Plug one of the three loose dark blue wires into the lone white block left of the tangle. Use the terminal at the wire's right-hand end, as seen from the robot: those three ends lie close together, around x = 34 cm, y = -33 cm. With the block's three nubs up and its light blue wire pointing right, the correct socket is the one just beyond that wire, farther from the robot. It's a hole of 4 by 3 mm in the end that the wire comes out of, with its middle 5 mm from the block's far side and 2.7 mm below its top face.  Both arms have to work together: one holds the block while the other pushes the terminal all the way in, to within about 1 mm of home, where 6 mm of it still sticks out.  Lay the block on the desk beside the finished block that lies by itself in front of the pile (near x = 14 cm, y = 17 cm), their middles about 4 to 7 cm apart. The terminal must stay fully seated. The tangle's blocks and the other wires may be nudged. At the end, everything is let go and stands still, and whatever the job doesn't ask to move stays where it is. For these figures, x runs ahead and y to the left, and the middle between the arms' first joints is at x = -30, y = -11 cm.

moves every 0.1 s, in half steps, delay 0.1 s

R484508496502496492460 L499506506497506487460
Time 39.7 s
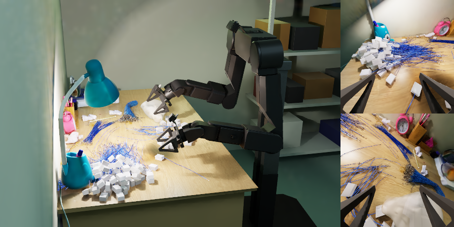C521 R476681754420560494462458582099e581673794 L488682638407536491491503600100e609680638

R470516493506492483460 L500512513494512472460
R451514495508490484460 L495502511492514471460
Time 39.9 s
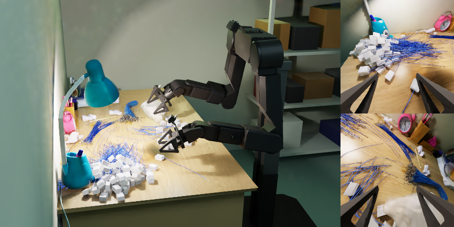C521 R475682753423563492458460581075e578673794 L490686639411545493494504600075e609680638

R450514497508490484460 L481480511491514478477
R455524504510492480466 L475472514492514480493
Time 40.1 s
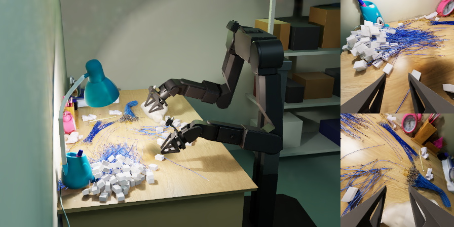C521 R471683751427567490453461579041e572672793 L491690640418557496500507600046e607679635

R454524506510492480482 L480478517493516478500
R454522506510490480500 L481482515494516477500
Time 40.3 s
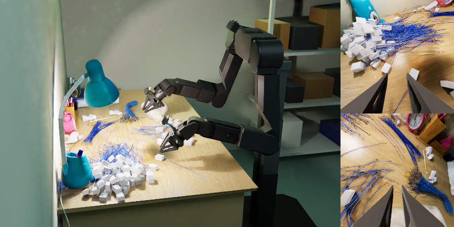C521 R467685750432573489447463576016e565670793 L491690642424565499506509599042e602679632

R454522506510490480500 L481486511492514476500
R455524509510492480500 L478488511492514476500
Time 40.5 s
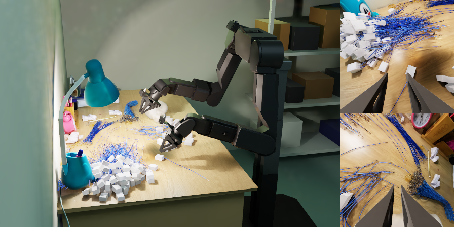C521 R462687749438577487441465573014e559668793 L491689644432573501512510599042e598678630

R455524509510492480500 L482496513493514474500
R456524507510492480500 L484504510492514471500
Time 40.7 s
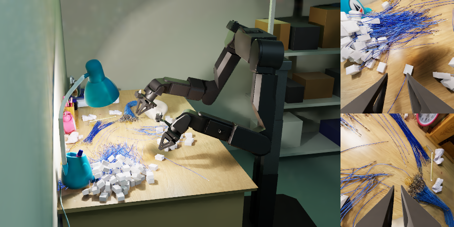C521 R458688748443581487437467570014e552665792 L491689646440580503519510598042e593677628

R457524505510492480500 L484504510493514470500
R457524501508492479500 L483502507492514471500
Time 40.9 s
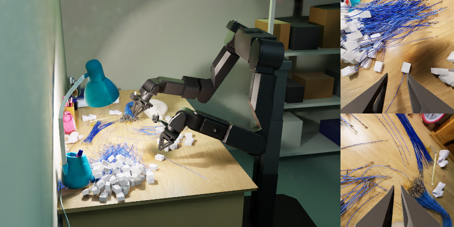C521 R454690748449585487432469567014e546662791 L491690648450587504525510596042e588676627

R458524499509492478500 L480502508492514471500e431472467
R458524499509492478500 L483504507492512471500e410418387
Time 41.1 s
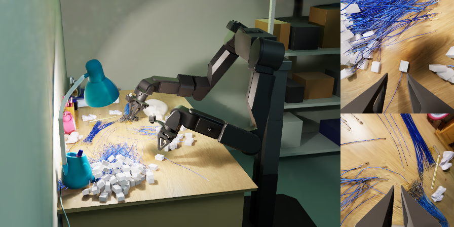C521 R449692749455588489428471563014e540658791 L491691650460592505532508595042e581674625

R460524486506490479500 L484504501490514470500
R478520486503494486500 L487500469477512484500
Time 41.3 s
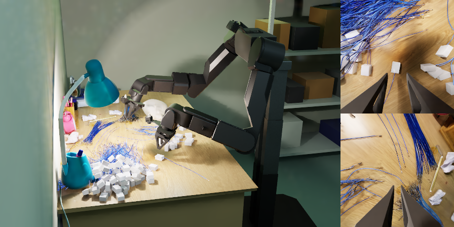C521 R445693750461592490424474560014e533654789 L491692654472595509537502593042e574667615

R480520490502496487500 L485500486488506485500e436430449
R479520492505492487500 L495508518497510480500e429428464
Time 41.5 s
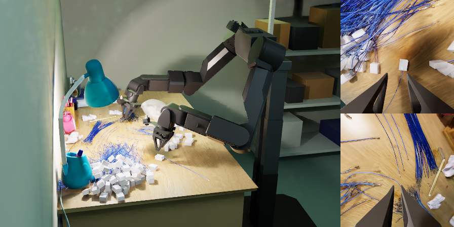C521 R442695749466594490422478558014e528649786 L491693654481598508541501591042e565657605

R478518491505494485500 L483498489485510486500
R483502489504496493500 L482492477491502491500
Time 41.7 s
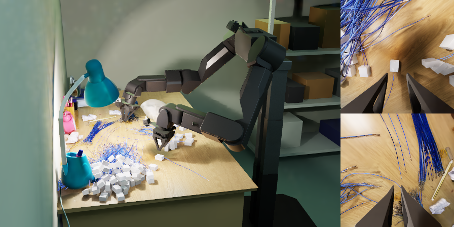C521 R441697748470595490420481557014e525647785 L491694655485599505545502589042e561653603

R488508492504496493500 L485496490495502493500e463458485
R492514494504496493500 L493500496497502489500e462456487
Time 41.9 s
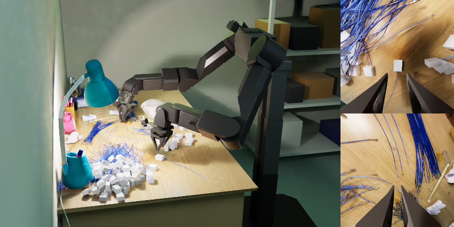C521 R438696748472595491419482556014e522644784 L491694654489599504546501589042e557649602

R488512492503496490500 L481492484490502493500
R486504488502494492500 L482492486493500492500
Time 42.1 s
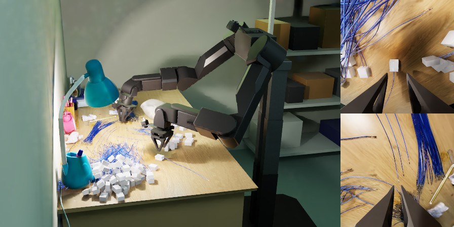C521 R437698748475596491418484554014e519641782 L491694655494600503548501588042e553645601

R486506493504496493500 L488496492496502491500
R490510493504496493500 L487494491495504493500
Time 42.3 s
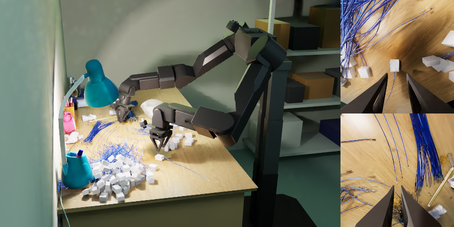C521 R436698748476597491417485554014e517638781 L491695655497600503549499587042e552644601

R498510495504498493500 L484492487495500497500e469456491
R503506495 L484492483496498500500e478464491
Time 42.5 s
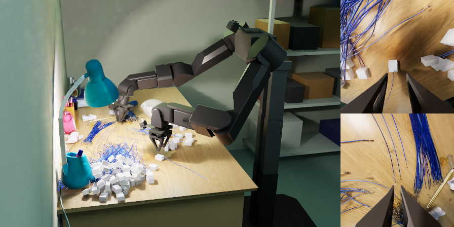C521 R435699747479597492417486553014e515636779 L491696657501600503551497586042e549641601

R503502495 L484488478493498501500
R504502493 L486490484
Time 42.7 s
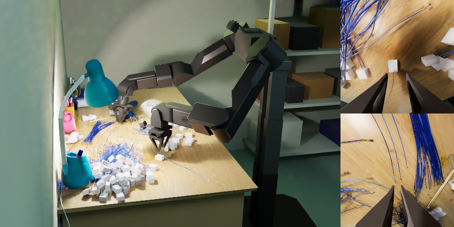C521 R435699747479597492417486553014e514635779 L491696656501600502551498586042e548639600

R502502492 L483488489
R502502492 L483488489
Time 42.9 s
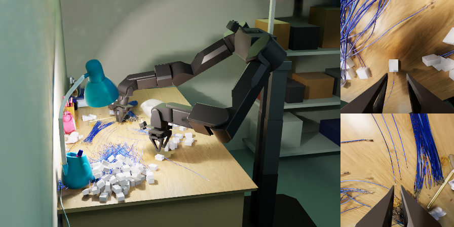C521 R435699747479597492417486553014e514635778 L491696655501600501551499586042e547639600

R503502495 L488492492
L496498494
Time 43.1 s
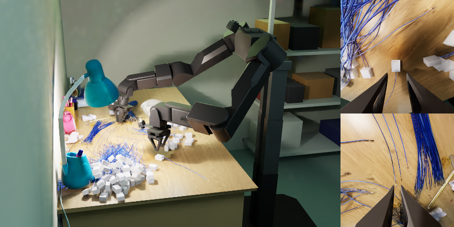C521 R435699747479597492416486553014e514635778 L489695655500600501550499586042e547638600

hold
L499498497
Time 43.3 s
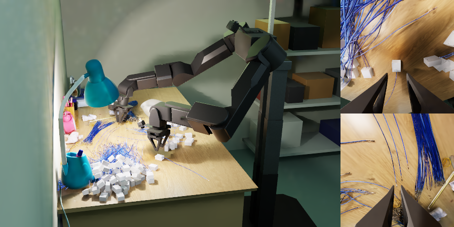C521 R435699747479597492416486553014e514635778 L489694654500600500550500587042e547638600

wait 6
R501506498 L501510498
R501512498500498500500 L501520498
R503520499 L505530496
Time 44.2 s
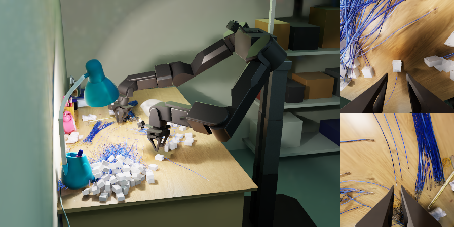C521 R435700747479597492416486552014e514635778 L489695654500600500550500587042e547638600

R502522501 L508534497e488480496
R501516503 L512538499e484476496
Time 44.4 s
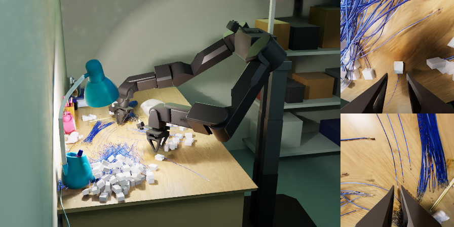C521 R436703746479598492415486551014e514635777 L489698655500600502549498587042e546636600

R499512502 L504528488
R498506504 L495512493
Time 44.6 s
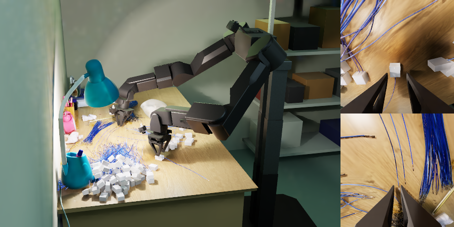C521 R436704746480598492415487551014e513635776 L490701654500600500550499587042e545635600

R498502504 L499514497
R497500501 L501516503e487482500
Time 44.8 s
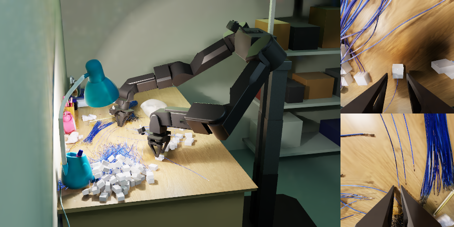C521 R436705746480598492415487551014e513634776 L490702653500600500550500587042e544635600

R496502503 L503520504e483480503
L500510496
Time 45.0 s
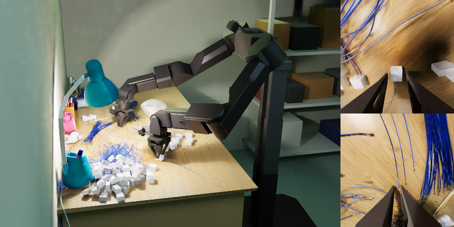C521 R436705746480598492415487551014e513634776 L490704654501600501550499587042e543634600

R497502501 L496504494
R497502501 L499502497
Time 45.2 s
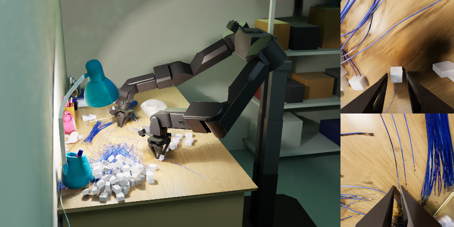C521 R436705746480598492415487551014e513634776 L490704654501600501550499586042e542633600

R497504501 Le489480499
R497504501 Le486476497
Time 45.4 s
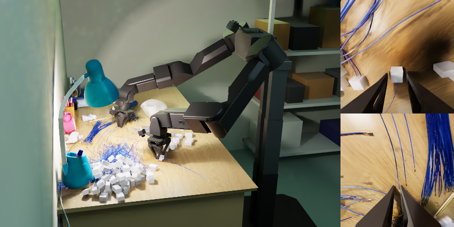C521 R436706746480598492415487551014e513633776 L490705654501600501549498587042e542631600

R501506503 L496498495
R501510503
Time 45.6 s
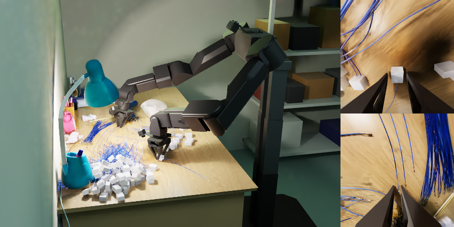C521 R435706746480598492415487551014e512633775 L490704653501600500550500586042e541630600

R502510501 L503504504
R505510503 L503504504
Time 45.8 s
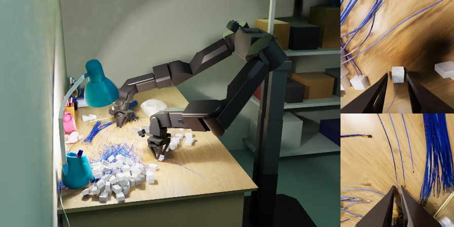C521 R435706746479597492415486551014e512633775 L490704653500600500550500586042e541630600

R505508503 L504504502
R505508503
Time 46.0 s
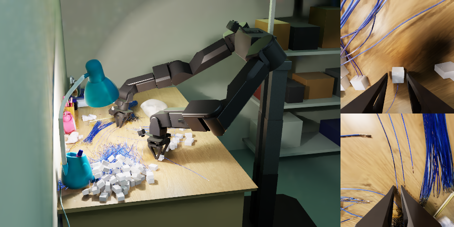C521 R435706746479597492415486551014e512633775 L490704654500600500550500587042e541630600

R505508503
R506510501
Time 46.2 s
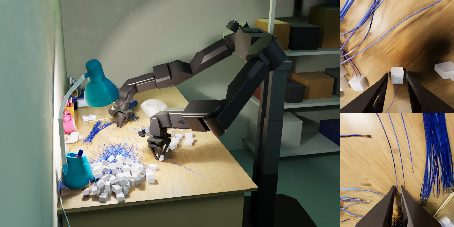C521 R435706746479597492415486551014e512633775 L490705654500600500550500587042e541630600

R504506502
R502504501 L498496499
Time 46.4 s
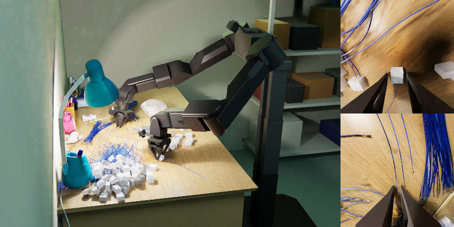C521 R435706746479597492415486551014e512633775 L490705654500600500550500587042e541630600

L498498499
R504504502
hold
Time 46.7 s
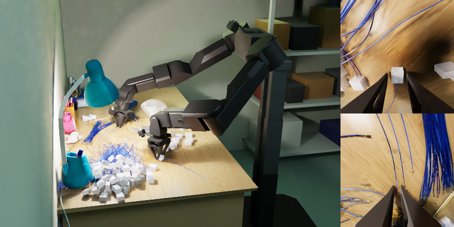C521 R435706746479597492415486551014e512632775 L490704654500600500550500587042e541630600

hold
R502502501500500500495 L500500500500500500495
R504504502500500500495 L500500500500500500495
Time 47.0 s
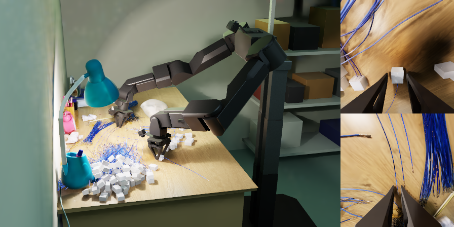C521 R435706746479597492415486551013e512632775 L490705654500600500550500587040e541630600

R506508501500498500494 L500500500502500501490
R506508501 L500500500502500501490
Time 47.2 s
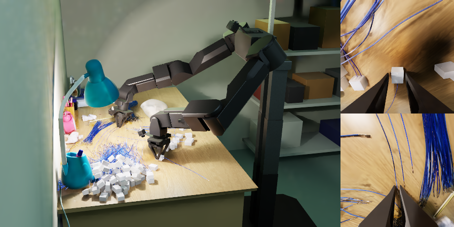C521 R435706746479597492415486551008e512633775 L490705654500600500550500587035e541630600

R509510505 L500500500500498500490e491486500
R507510504 L501500503500500500490e490486502
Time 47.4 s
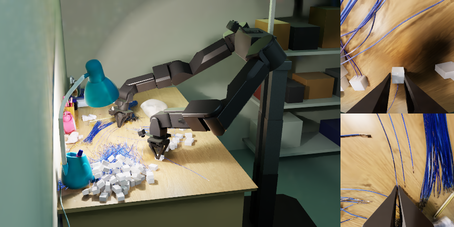C521 R435706746479597492415486551004e512633775 L490705653500600501549499587027e540629600

R507510504 L498496499497504501490
R507510504 L503500504500500500490
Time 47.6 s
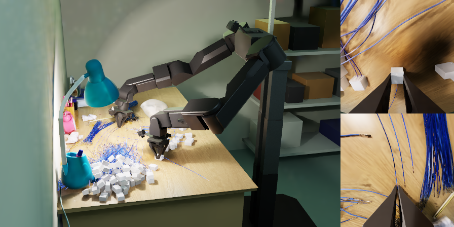C521 R435706746479597492415486551004e512633775 L490705653500600500550500587024e540628600

R507510504 L503502504500498500495
R507510504 L503502504500500500495
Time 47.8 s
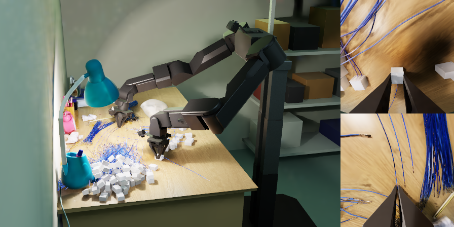C521 R435706746479597492415486551004e512633775 L490705653500600500549500587024e540628600

R507510504 L504502502501500498495
R509510505 L502502501500500500505
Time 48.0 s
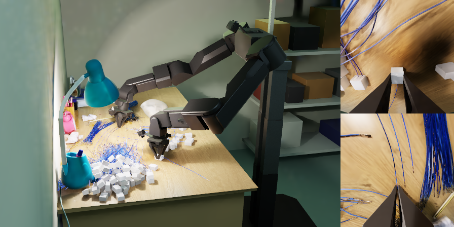C521 R435706746479597492415486551004e512633775 L490705653500600500549500587024e540628600

R509510505
R507510504
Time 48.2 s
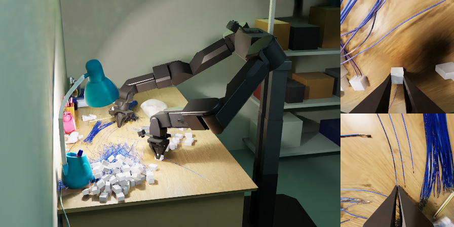C521 R435706746479597492415486551004e512633775 L490705653500600500549500587024e540628600

R507508504
R506508505
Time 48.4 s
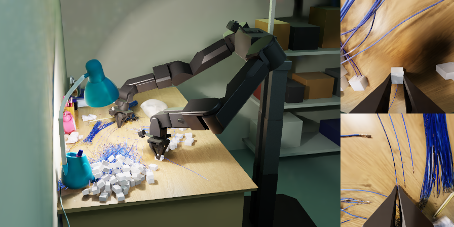C521 R435706746479597492415485551004e512633775 L490705653500600500549500587024e540628600

R506508505501502498496 L498488499500500500490
R507510504 L498478499
R512478499498498504500 L497472501
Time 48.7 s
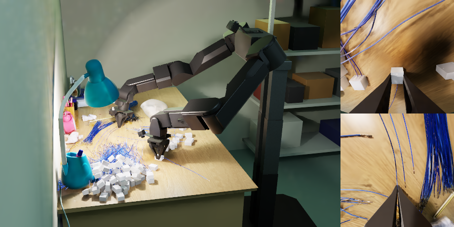C521 R435706746479597492415485551001e513634775 L490704653500600499549500587024e539628600

R518450496498494508500 L498472504
R508434493496492516500 L501476507e491474495
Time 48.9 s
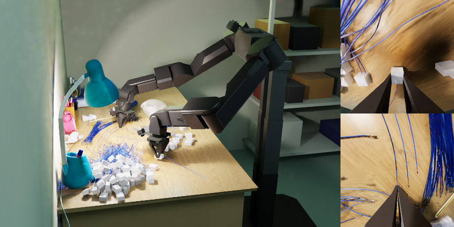C521 R438705744480598492414486550001e515637776 L489702652500600499549501587024e539626599

R502428496494490529499 L501472507e488468494
R513434480493482539499 L496468503
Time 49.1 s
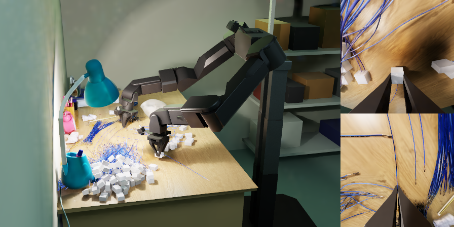C521 R441700742474596491413481546001e522645781 L489700653500600499548500588024e538623599

R532450472494478542499 L500472509502506501490
R545468474494478538499 L504474513503506499490
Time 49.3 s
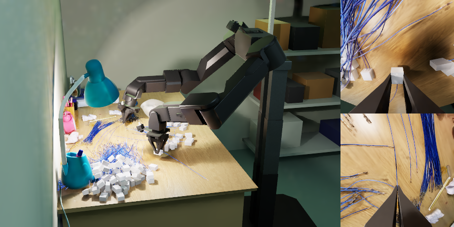C521 R443697739465593486413474541001e526648784 L489698653500600499549501587024e538622598

R540464478497478537499 L503472517502508501490
R535456475498478539499 L497472519502510501490e482466504
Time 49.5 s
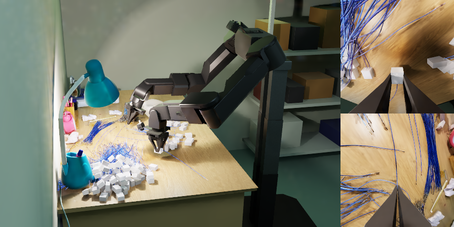C521 R450696736454586480414462534001e534655789 L489695654500600500550500586024e537620598

R538458470498478539499 L496474521502510501490e478462507
R545466469497476537499 L493472519498512504490
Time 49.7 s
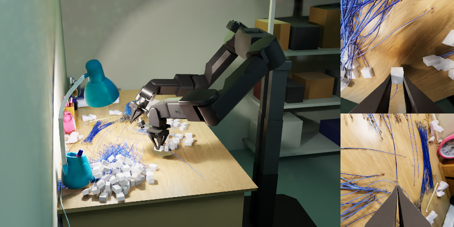C521 R452694733446581476417454531001e538657791 L489693655501600500552499586024e536618599

R548468473498476535499 L500478527499512502490
R546468476500478536499 L502482530500512500490
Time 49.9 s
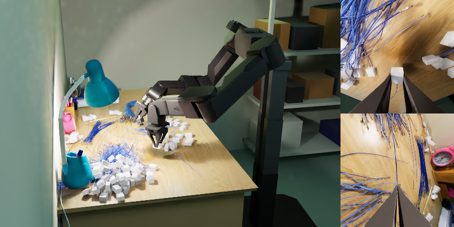C521 R457693729439573470421444525001e544659795 L488691655500600500554500584024e535615599

R546466472498478535499 L500482536502514501490
R549470469496478534499 L498480535504514502490e476470517
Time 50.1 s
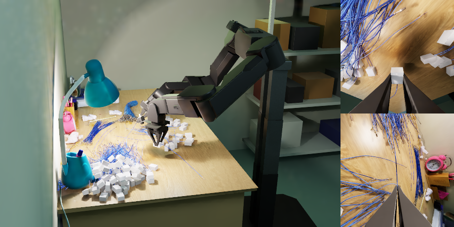C521 R461691726432565465427435520001e548660798 L488690657500600499556500583024e534614600

R549472471498478535499 L499482533502512501490e475466519
R551476474499478533499 L495478527499514502490
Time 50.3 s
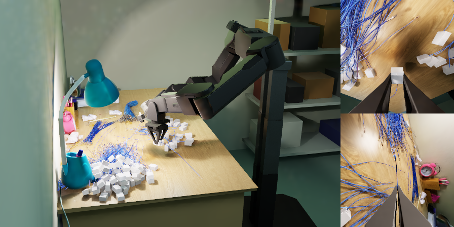C521 R467688722427553457437424515001e553661800 L488688659501600499559500581024e531611601

R550476472497478532499 L499484533502514501490
R550476472498480530499 L500486531500512500490
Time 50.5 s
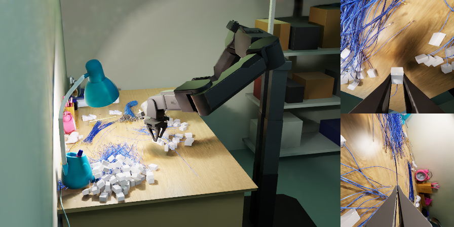C521 R471687720425545452443419512001e556662802 L487687660500600500561500579024e530610602

R550478472498480530499 L498484530500512500490e478476520
R549476471497478532499 L497482532502512501490e478470520
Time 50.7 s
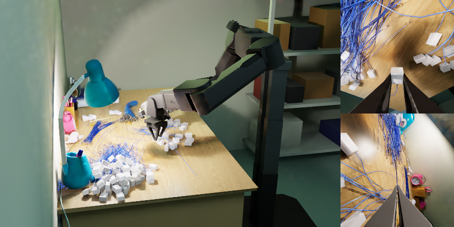C521 R476685716423536447452413510001e559662803 L487686662501600500564500577024e529609603

R548480475500478531499 L495480527499512502490
R548482475500480531499 L499484529502512501490
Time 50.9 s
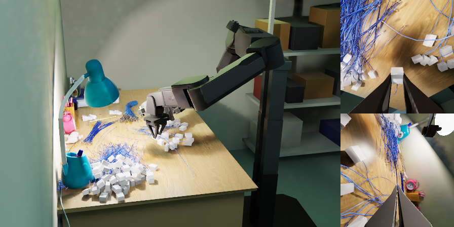C521 R481683712424526440463408508001e562663804 L486684664500600499566500575024e527606604

R548482473498480530499 L502486532503514499490
R549484469498480530499 L500484531500512500490e482476522
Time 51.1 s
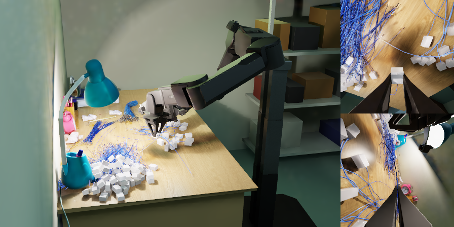C521 R487680708427513433477403506001e564663805 L486683666500600500570500572024e526604606

R541490460498484526499 L497484528500510500490e480472521
R537496449499486520499 L494484524499510502490
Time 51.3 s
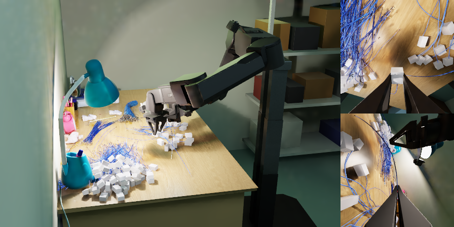C521 R491678705430506429486401506001e565664805 L486682668500600500571500570024e525603607

R527500451499490515499 L497490519500508500490
R521496437496494507499 L500494518500508500490
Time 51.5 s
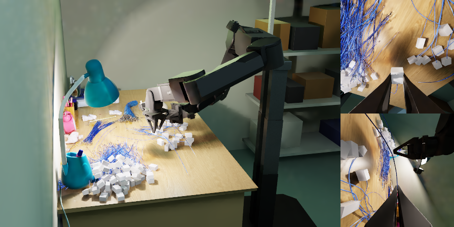C521 R495677701433501426493400505001e566665803 L486681669500600500573500569024e524601608

R513498430 L497490519502506501490
R510494424 L496488521500508500490e486474518
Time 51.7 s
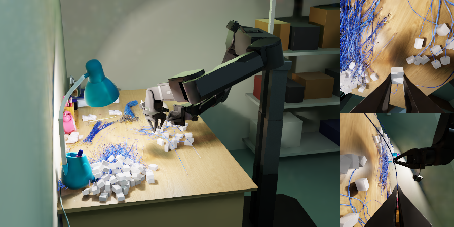C521 R498677693435499424494400506001e565668798 L486680671500600500574500567024e523600609

R502492447 L498490517e486472520
R500492448 L494490512
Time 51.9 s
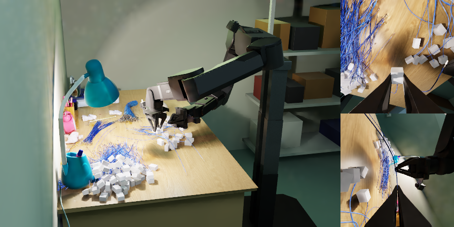C521 R500678688435499424493400507001e565670794 L486680671501600500575499566024e523599610

R495494444 L500498509
R499486423 L504502506
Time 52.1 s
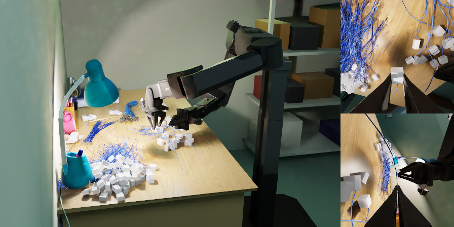C521 R501679684435500424493400506001e565671790 L486679672500600500576500565024e522597611

R496480442 L503500508
R476486459 L503500508
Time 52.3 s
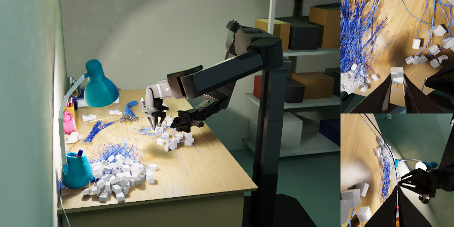C521 R503678676435499424493401507001e564673785 L486679672500600500576500565024e522597611

R463494468 L501500507e494486508
R460490464 L500500504e494484508
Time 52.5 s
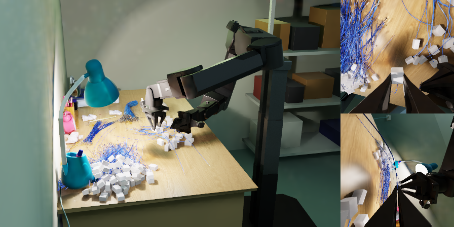C521 R501678673435500424493400507001e562674781 L486679673501600501576499565024e522597612

R467486468 L496496498
R472490475
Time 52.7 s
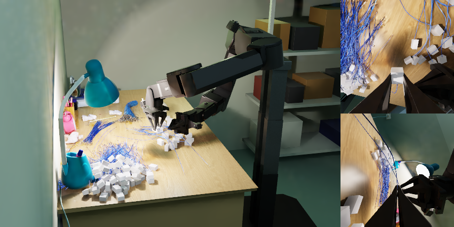C521 R500677670435499424493401507001e561674778 L486679673501600500577499564024e521596612

R474492480
R478488482
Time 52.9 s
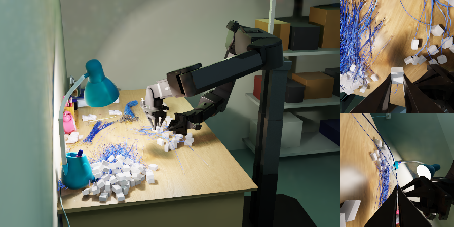C521 R498678668435499424493401507001e560674776 L486679673501600500577500564024e521596612

R479488485
R475488487
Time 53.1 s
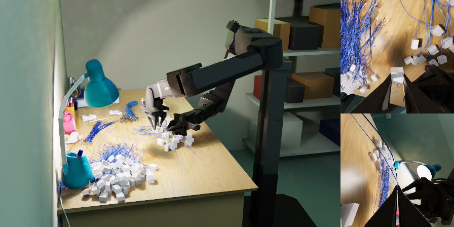C521 R498678667435500424493401507001e559674775 L486679673501600500577500564024e521596612

R472488488 Le497486505
R471486490 Le497486505
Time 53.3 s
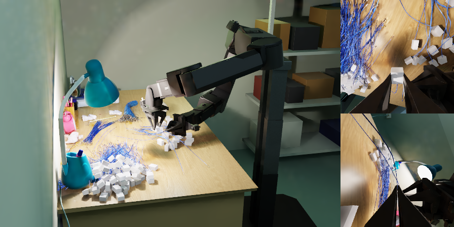C521 R497678666435500424493400507001e558674774 L486679673500600500577500564024e521595612

R477484493
R482486495 L502502505
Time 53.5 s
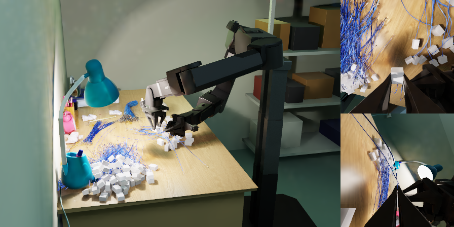C521 R495678666435500424493400506001e557674773 L486679672500600500576500565024e521594612

R484486496 L502502505
R484486496 L503502504
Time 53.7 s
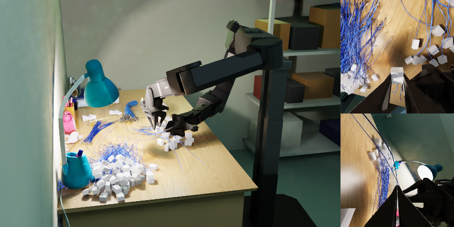C521 R495678666435500424493400506001e557674773 L486679673500600500577500564024e521594613

R484486496
R487488498
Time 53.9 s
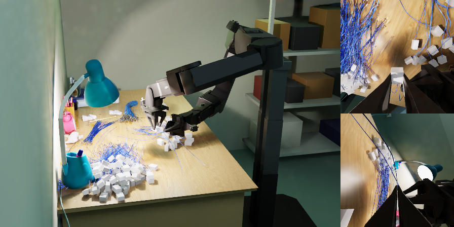C521 R495678665435499424494400506001e557674773 L486679673500600500577500564024e521594613

R494494499
R497498501
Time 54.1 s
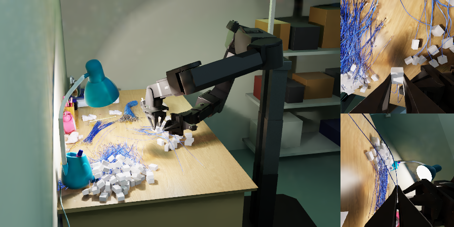C521 R494677665435499424494400506001e556673773 L486679673500600500577500564024e521594613

R497498501
R497500501 L499500497500498500490
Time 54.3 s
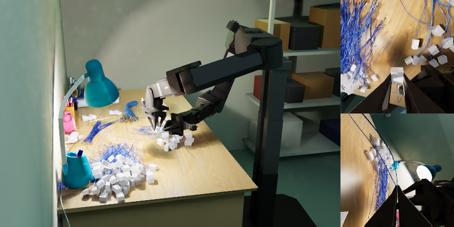C521 R494677665435499424494400506001e556673773 L486679673500600500577500564024e521594613

R496502503502500501499 L497500496499496502490
R496502503 L496500494497496501490
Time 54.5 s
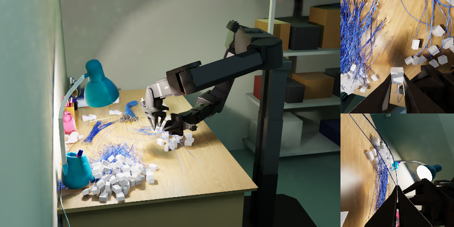C521 R494677665435499424494400506001e556673773 L486679672500600500576500565024e521594613

R496500503502502501499 L499498493498496499490
R495502504 L498498495
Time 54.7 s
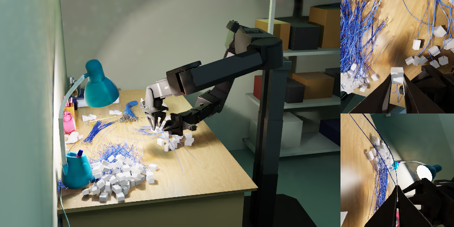C521 R493677665435499424495400506001e555673772 L485679672500600499575501566024e521594613

R498502504500502500499 L500498496498498499490
R495502504 L501498494
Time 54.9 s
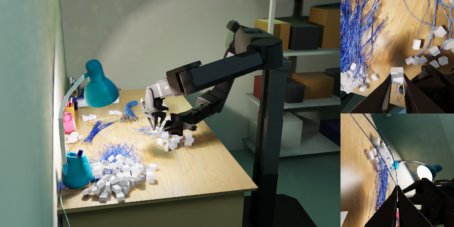C521 R493677665435499424494400506001e555673772 L486679672500600499575501567024e521594613

R495502504501504498499 L503498495496500498490
R498502504 L501498494e497488505
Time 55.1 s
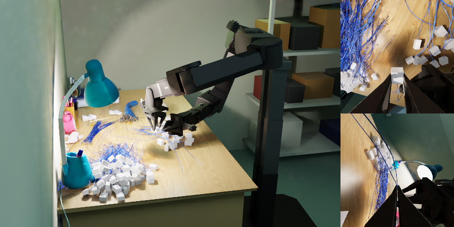C521 R493677665434500425494400505001e555673772 L486679672501600498574501567024e521594613

R499496502
R500496504
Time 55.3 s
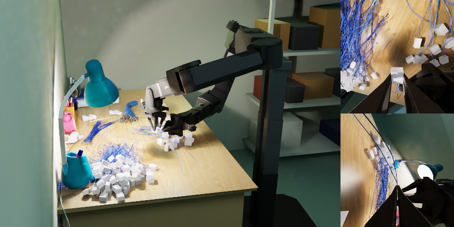C521 R493677665434500425494400505001e555673772 L486679671501600497574501567024e520593613

R500498504
R500498504
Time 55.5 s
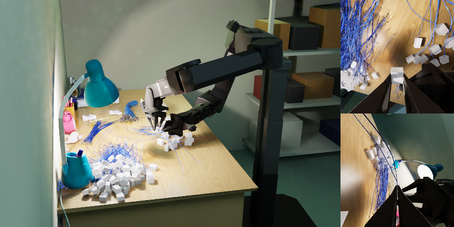C521 R493677665433500425494400505001e555673772 L486679671501600497574501567024e520593613

R498500504
R497500505
R498500504
R498498504
R498498504
R498498504
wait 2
L497500501504498502490
L492500503504498505490
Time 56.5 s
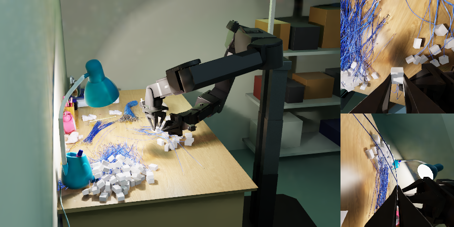C521 R492677665433500426494400505001e555673772 L486679672501600498575501567024e520592614

L493500501503496504490
R504500497 L496502498
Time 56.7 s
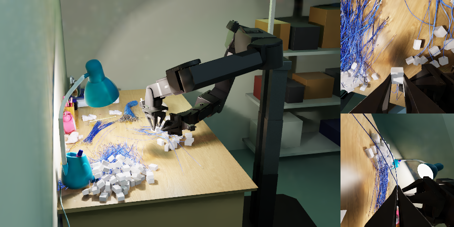C521 R492677666433500426494400505001e556673772 L485679672500600498574501567024e520592614

R504502497 L502502496498498499490
R504502497 L506502492497498496490
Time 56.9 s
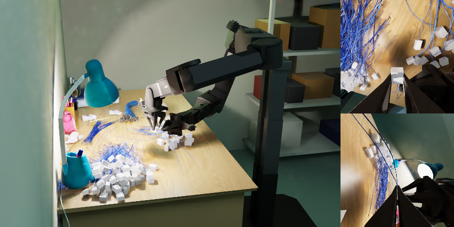C521 R492677666433500426494400505001e556673772 L485679672499600498574502568024e520592614

R504500497 L505500494
R501498498499500502499 L502500496
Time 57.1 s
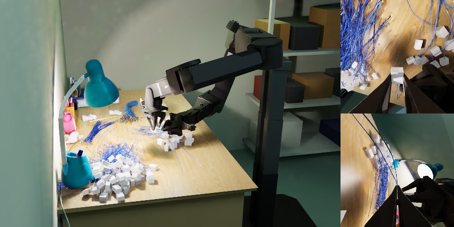C521 R492677666433500426494400505001e556673772 L485679671500600498573502568024e520592614

R501494498
R501498498 L502500496498498499490
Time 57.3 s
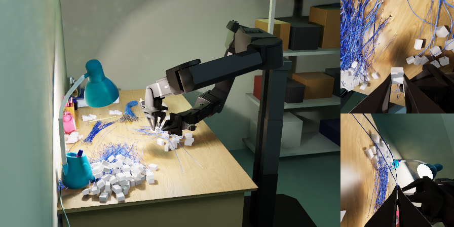C521 R492677665433500426494400505001e556673772 L485679671500600497573502568024e520592614

R502498501497500501499 L502500496
R502496501 L502500496
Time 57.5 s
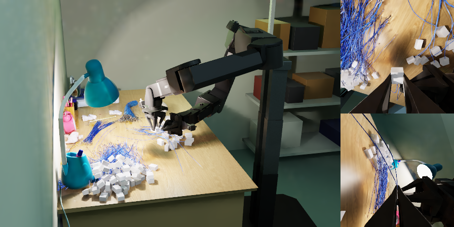C521 R492676665433499426495400506001e556673772 L485679671500600497573502568024e520592614

hold
Le498492504
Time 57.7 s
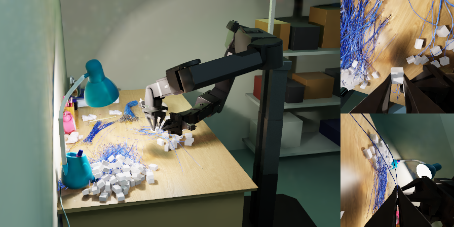C521 R492676666433499426495400506001e556673772 L485679671500600497573502568024e520592614

Le498492504
L500502496
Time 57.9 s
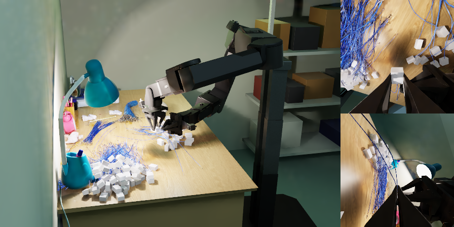C521 R492676666433498426495400506001e556673772 L485678671500600497573502569024e520592614

hold
hold
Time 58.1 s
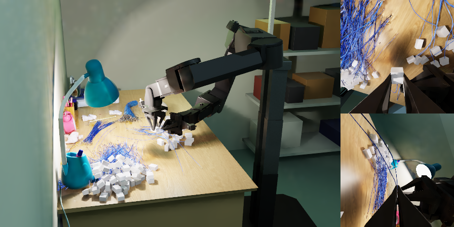C521 R492676666433498426495400507001e556673772 L485679671500600497573502569024e520591614

hold
hold
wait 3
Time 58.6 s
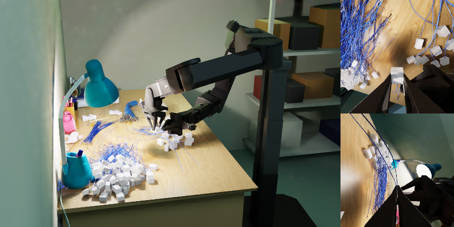C521 R492676666433498426495400507001e556673772 L485679671500600497573502569024e520591614

hold
R500502500 L503500499498502499490
R500506500503500499499 L504500497
R500506500 L505500496497502496490
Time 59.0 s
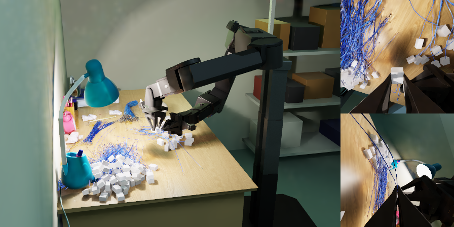C521 R493676665433499426495400506001e556673772 L485679671501600496573502568024e520591614

L505498496
L500496500
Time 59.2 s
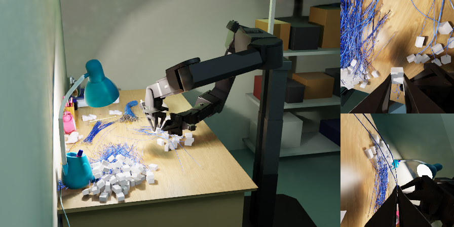C521 R493677666433499426495400506001e556673772 L486679670502600495573502568024e520591614

L499496502
L497496501
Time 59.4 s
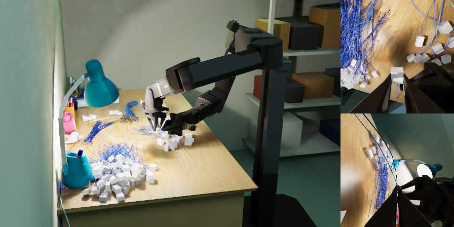C521 R492677666433499426495400506001e556673772 L486679670502600495574502568024e520591614

L497496501
L499494502
L499494502
L497496501
L496496503
L497496501
L497496501
L497496501
hold
R496500503 L500498500498498499490
R493500505500504500499 L501498498
R492502507500506500499 L501500498
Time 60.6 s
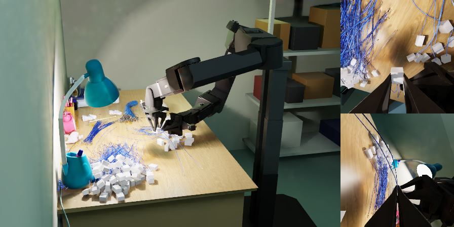C521 R492676666433499426495400506001e556673772 L487679669503600494573502568024e520591614

R492502507500506500499 L501500498498500499490
R491502509500506500499 L502500496
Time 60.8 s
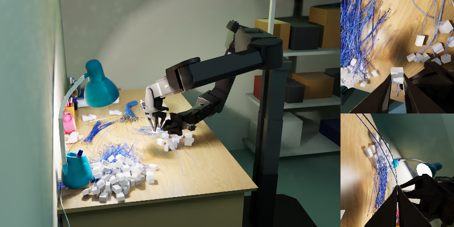C521 R492676666432499427495400506001e556673772 L486679669503600494573502568024e520591614

R488502510500508500499 L502500496496500498490
R489502508501506498499 L504500497
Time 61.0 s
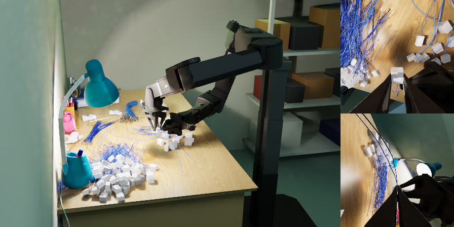C521 R492676666431499428496400506001e556674772 L486678670503600494573502568024e520591614

R491504509 L504502497
R491502509 L505504498
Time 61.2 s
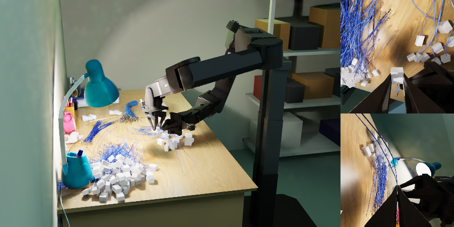C521 R492676666431498428496400506001e556674772 L486678669503600494573502568024e520591614

R491502509 L504504497
R491502509 L504504497
R491502509 L504504497
R492502507 L504504497
R492502507 L504504497
R492502507 L505504498
R493500505 L504504497
R493500505500502500517 L504504497
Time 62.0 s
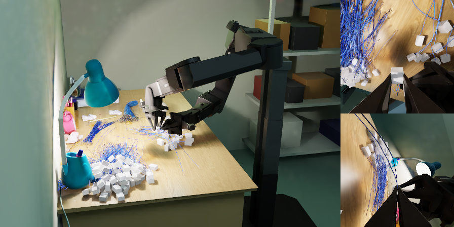C521 R492676666430498428496400506001e556674772 L486678670503600494573502568024e520591615

R493500505500502500517 L504504497
R493500505500502500513 L505504498
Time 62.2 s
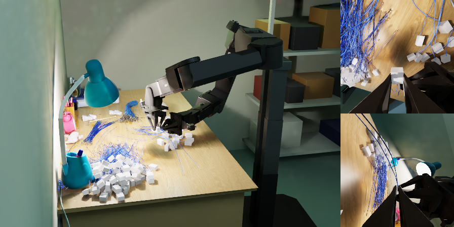C521 R492676666430500428495400505014e556674772 L486678669503600493573503568024e520590615

R493498505 L505506498
R494498504 L505506498
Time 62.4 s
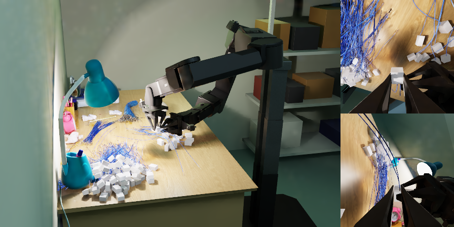C521 R492677666430500428495400505016e556674772 L486678670503600493573503568024e520590615

R494496504 L504506497
R495498502 L504506497
R497496501 L504506497
R500496500497498501500 L504508500
R501496498497496501500 L504506502503500499490
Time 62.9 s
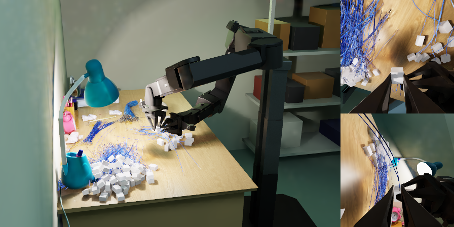C521 R492676666430499428495400506016e556674772 L486678670503600493573503568024e520590615

R503496495499494502500 L504506502
R504500493 L503506504
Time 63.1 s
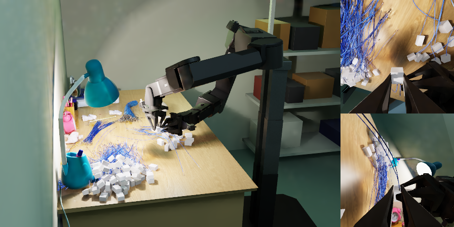C521 R492676666431499428495400506016e557674772 L486678670503600493573503568024e520590615

R503500495 L502506501
R503500495 L504506502
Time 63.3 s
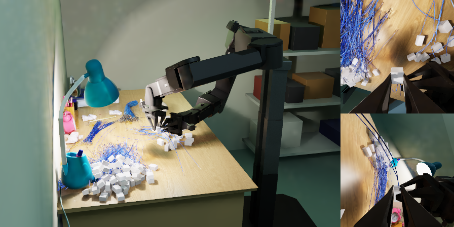C521 R492676666431499428495400507016e557674772 L486678670503600493573502568024e520590615

R503500495 L504506502
R503500495 L504506502
R503500495 L504506502
R503500495 L502506501
R500500496 L502504501
R502500496 L502504501
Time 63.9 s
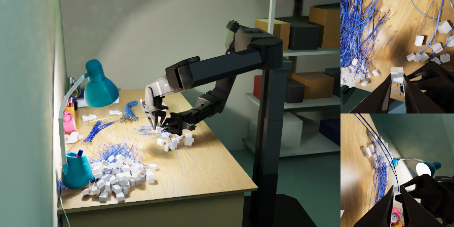C521 R492676666431498427495400507016e556674772 L486678670503600494574502568024e520590615

L502504501
L502504501
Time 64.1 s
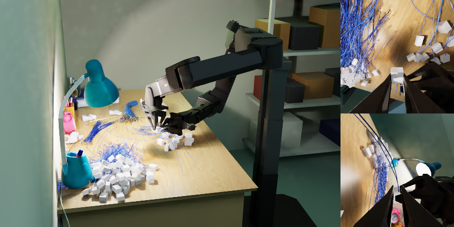C521 R492676666432498427495400507016e556674772 L486678670503600494574502568024e520590615

L502504501
L503504499
L503504499
L503504499
L503504499
L503504499
L503504499
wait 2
R512500506
R526500511
R545502525
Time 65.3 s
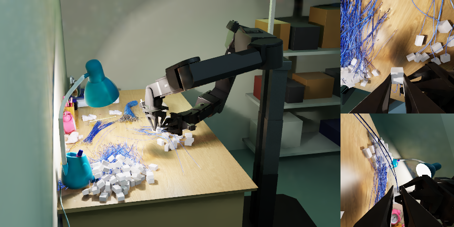C521 R493676666432498427496400507016e556674772 L487678670503600494573502568024e520591615

R559502534
R562510536 L502512474501490503490
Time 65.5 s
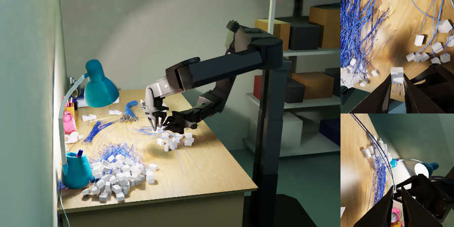C521 R495674668432497427496400507016e558674775 L487679670504600494574501568024e520591614

R555508533 L504526448503482504490
R542502528 L512528441502482501490
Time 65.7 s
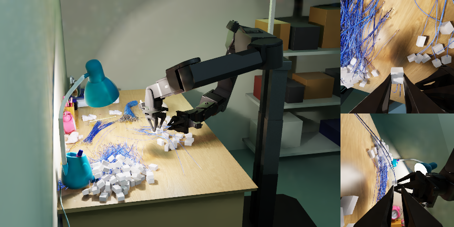C521 R500675671432498427496400507016e561674778 L486680667502600495570502571024e521592612

R538502526 L513528444502482501490
R541504525 L510528449505484503490
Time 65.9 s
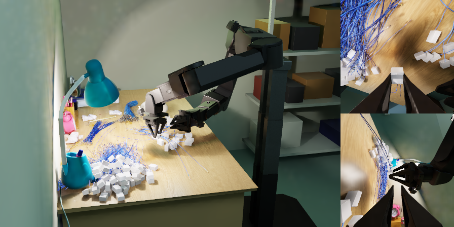C521 R503675674432498427496400507016e563674781 L487683660502600496564502577024e524594608

R538506522 L514528455504486502490
R527506514 L514530446502484501490
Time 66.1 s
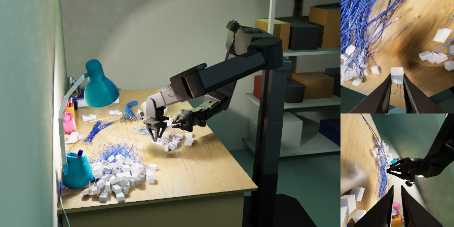C521 R505675676432498427496400507016e565674783 L487686654501600498559501581024e526595604

R515504505 L510532454504484502490
R513502505 L508530454502484501490
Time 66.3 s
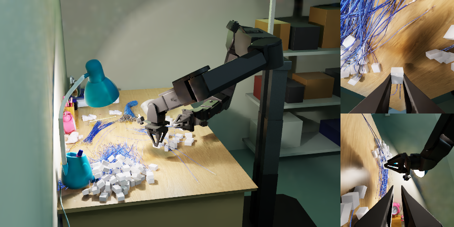C521 R506675676432498427496400507016e566674784 L489690649501600499554500584024e529597600

R513504505 L507534468502488501490e519530480
R513504505 L496534482501494503490e511532492
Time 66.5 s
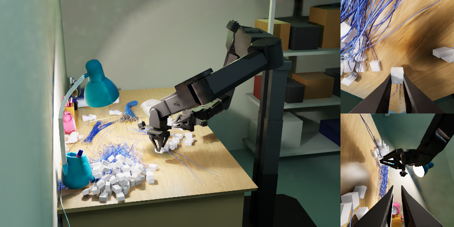C521 R506675676432498427496400507016e566674785 L491694645501600500550499587024e531600598

R512506504 L496534491
R510506503 L494526490499496502490
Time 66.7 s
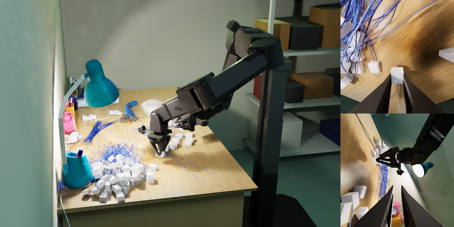C521 R507675677432498427496400507016e566674785 L491697644502600501549499587024e532602597

R505504503 L490518493
L493514496
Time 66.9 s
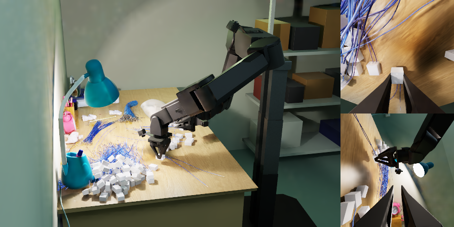C521 R508676677432498427495400507016e567674785 L491700643502600501548499588024e533604598

L491508500
L492508503
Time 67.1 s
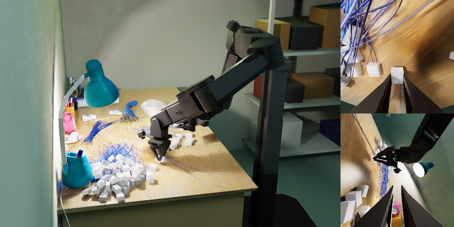C521 R508676677432498427495400507016e567674785 L491701642502600500547499588024e533605598

L493512505
L494514508
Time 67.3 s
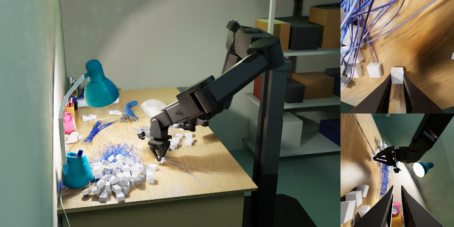C521 R508676677432498427495400507016e567674785 L491702641501600500547499588024e533605598

L493510510
L491508509
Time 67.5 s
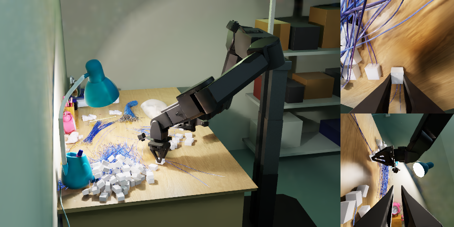C521 R508676677432498427495400507016e567674785 L491704642501600501547499588024e533606598

L492504507
L494502508
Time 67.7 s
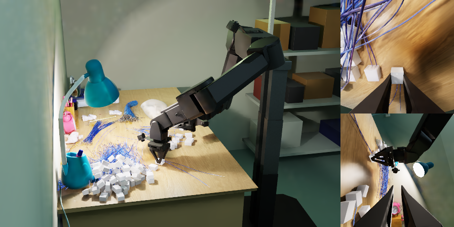C521 R508676677432498427495400507016e567674785 L491704642501600501547499588024e532607598

L494500508
L494500508
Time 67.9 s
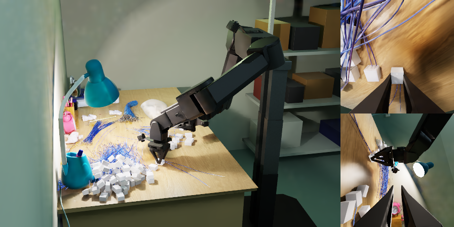C521 R508676677432498427495400507016e567674785 L491704642501600500547499588024e532607598

L496500507
hold
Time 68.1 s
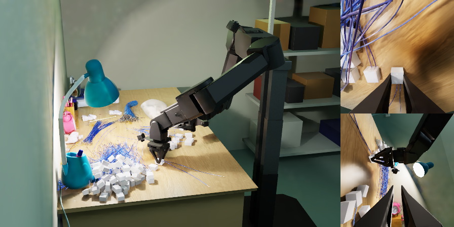C521 R508676677432498427495400507016e567674785 L490704642501600500547499588024e532607599

hold
L498500499499498502522
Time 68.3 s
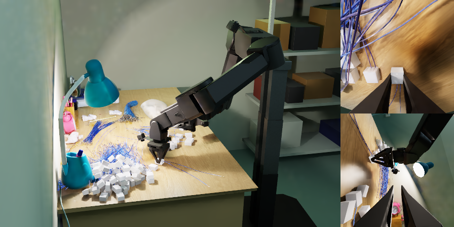C521 R508676677432498427495400507016e567674785 L490704643501600500547499588024e532607599

L499500502500498500522
L501500503500500500516
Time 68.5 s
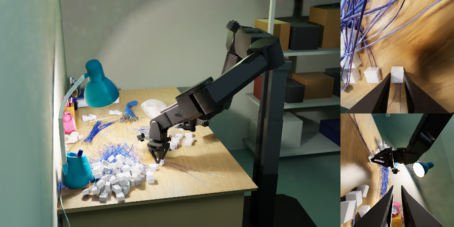C521 R508676677432498427495400507016e567674785 L490704642500600500547500588036e532607599

hold
hold
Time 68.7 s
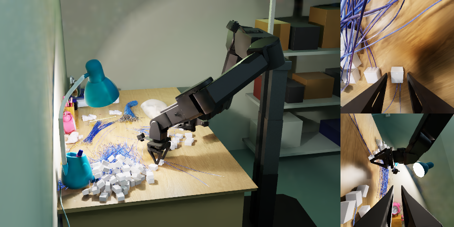C521 R508676677432498427495400507016e567674785 L490704643500600500547500588044e532607599

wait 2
L502496501
L502492501
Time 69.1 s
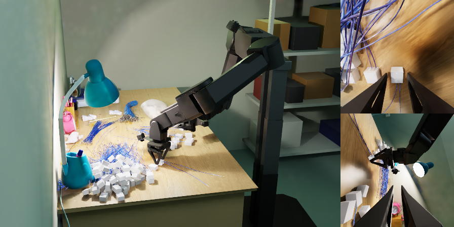C521 R508676677432498427495400507016e567674785 L490704642500600500547500588045e532607599

L502470501
L498448499
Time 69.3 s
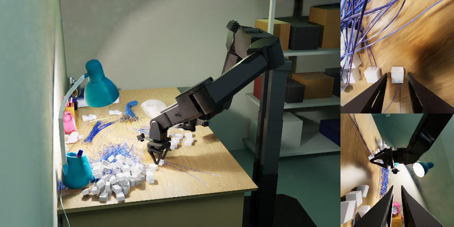C521 R508676677432498427495400507016e567674785 L490704642501600499546500589045e532607599

L494416504
L478388500503502508500
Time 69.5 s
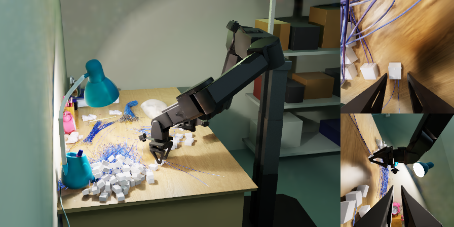C521 R508676677432498427495400507016e567674785 L494702642505600498547499588045e533605597

L464404500503502511500
L470440501503500511500e510472485
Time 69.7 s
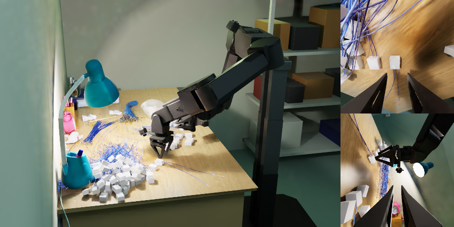C521 R508676677432498427495400507016e567674785 L493695642503600499547499588045e534602596

L484468501502500505500e507488490
L489476499
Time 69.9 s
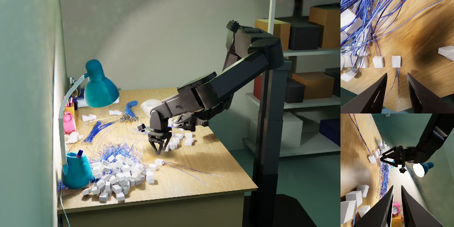C521 R508676677432498427495400507016e567674785 L491692643502600500547499588045e534601595

L493482496
L493482496
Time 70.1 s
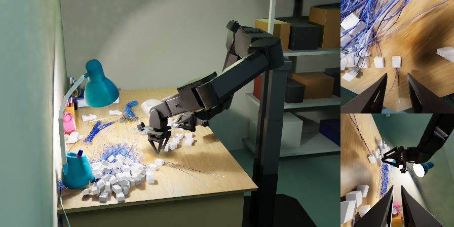C521 R508676677432498427495400507016e567674785 L491692643502600500547499588045e534601595

L492484498
L491486500
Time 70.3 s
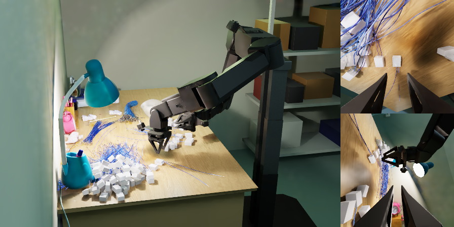C521 R508676677432498427495400507016e567674785 L491692642502600500547499588045e534601595

L489486499
L491486500
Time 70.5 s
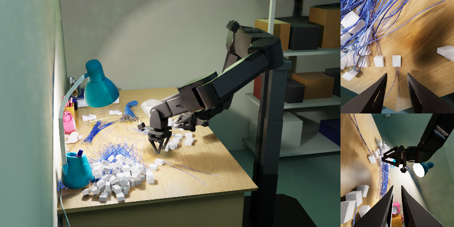C521 R508676677432498427495400507016e567674785 L491691642502600500547499588045e535600595

L491488500
L496494500
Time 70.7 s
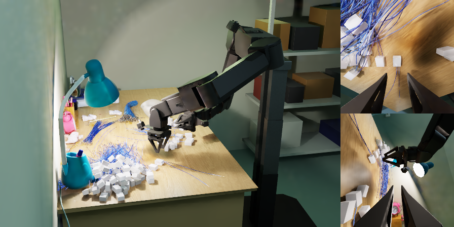C521 R508676677432498427495400507016e567674785 L490690642501600500547499588045e535600594

hold
hold
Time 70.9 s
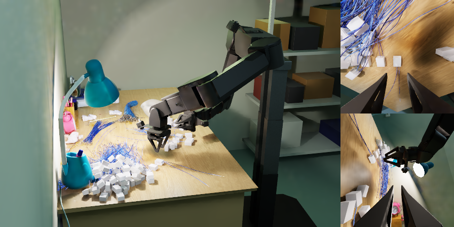C521 R508676677432498427495400507016e567674785 L490690642501600500547499588045e535600594

hold
hold
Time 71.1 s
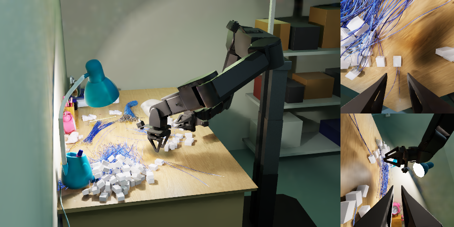C521 R508676677432498427495400507016e567674785 L490690642501600500547499588045e535600594

hold
hold
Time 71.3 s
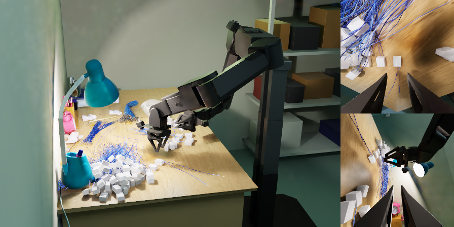C521 R508676677432498427495400507016e567674785 L490690642501600500547499588045e535600594

hold
hold
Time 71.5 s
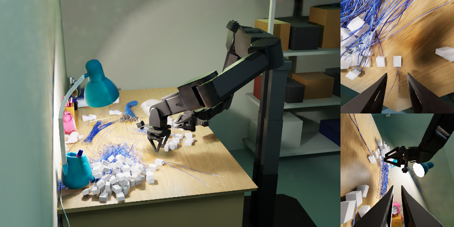C521 R508676677432498427495400507016e567674785 L490690642501600500547499588045e535600594

hold
hold
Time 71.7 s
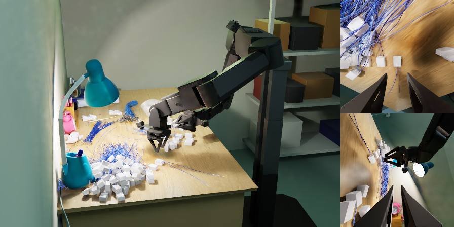C521 R508676677432498427495400507016e567674785 L490690642501600500547499588045e535600594

hold
hold
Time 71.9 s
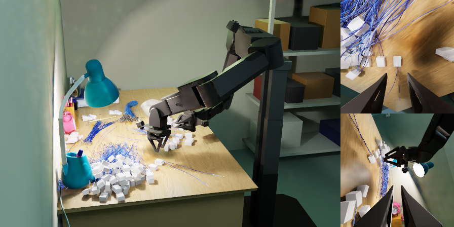C521 R508676677432498427495400507016e567674785 L490690642501600500547500588045e535600594

done
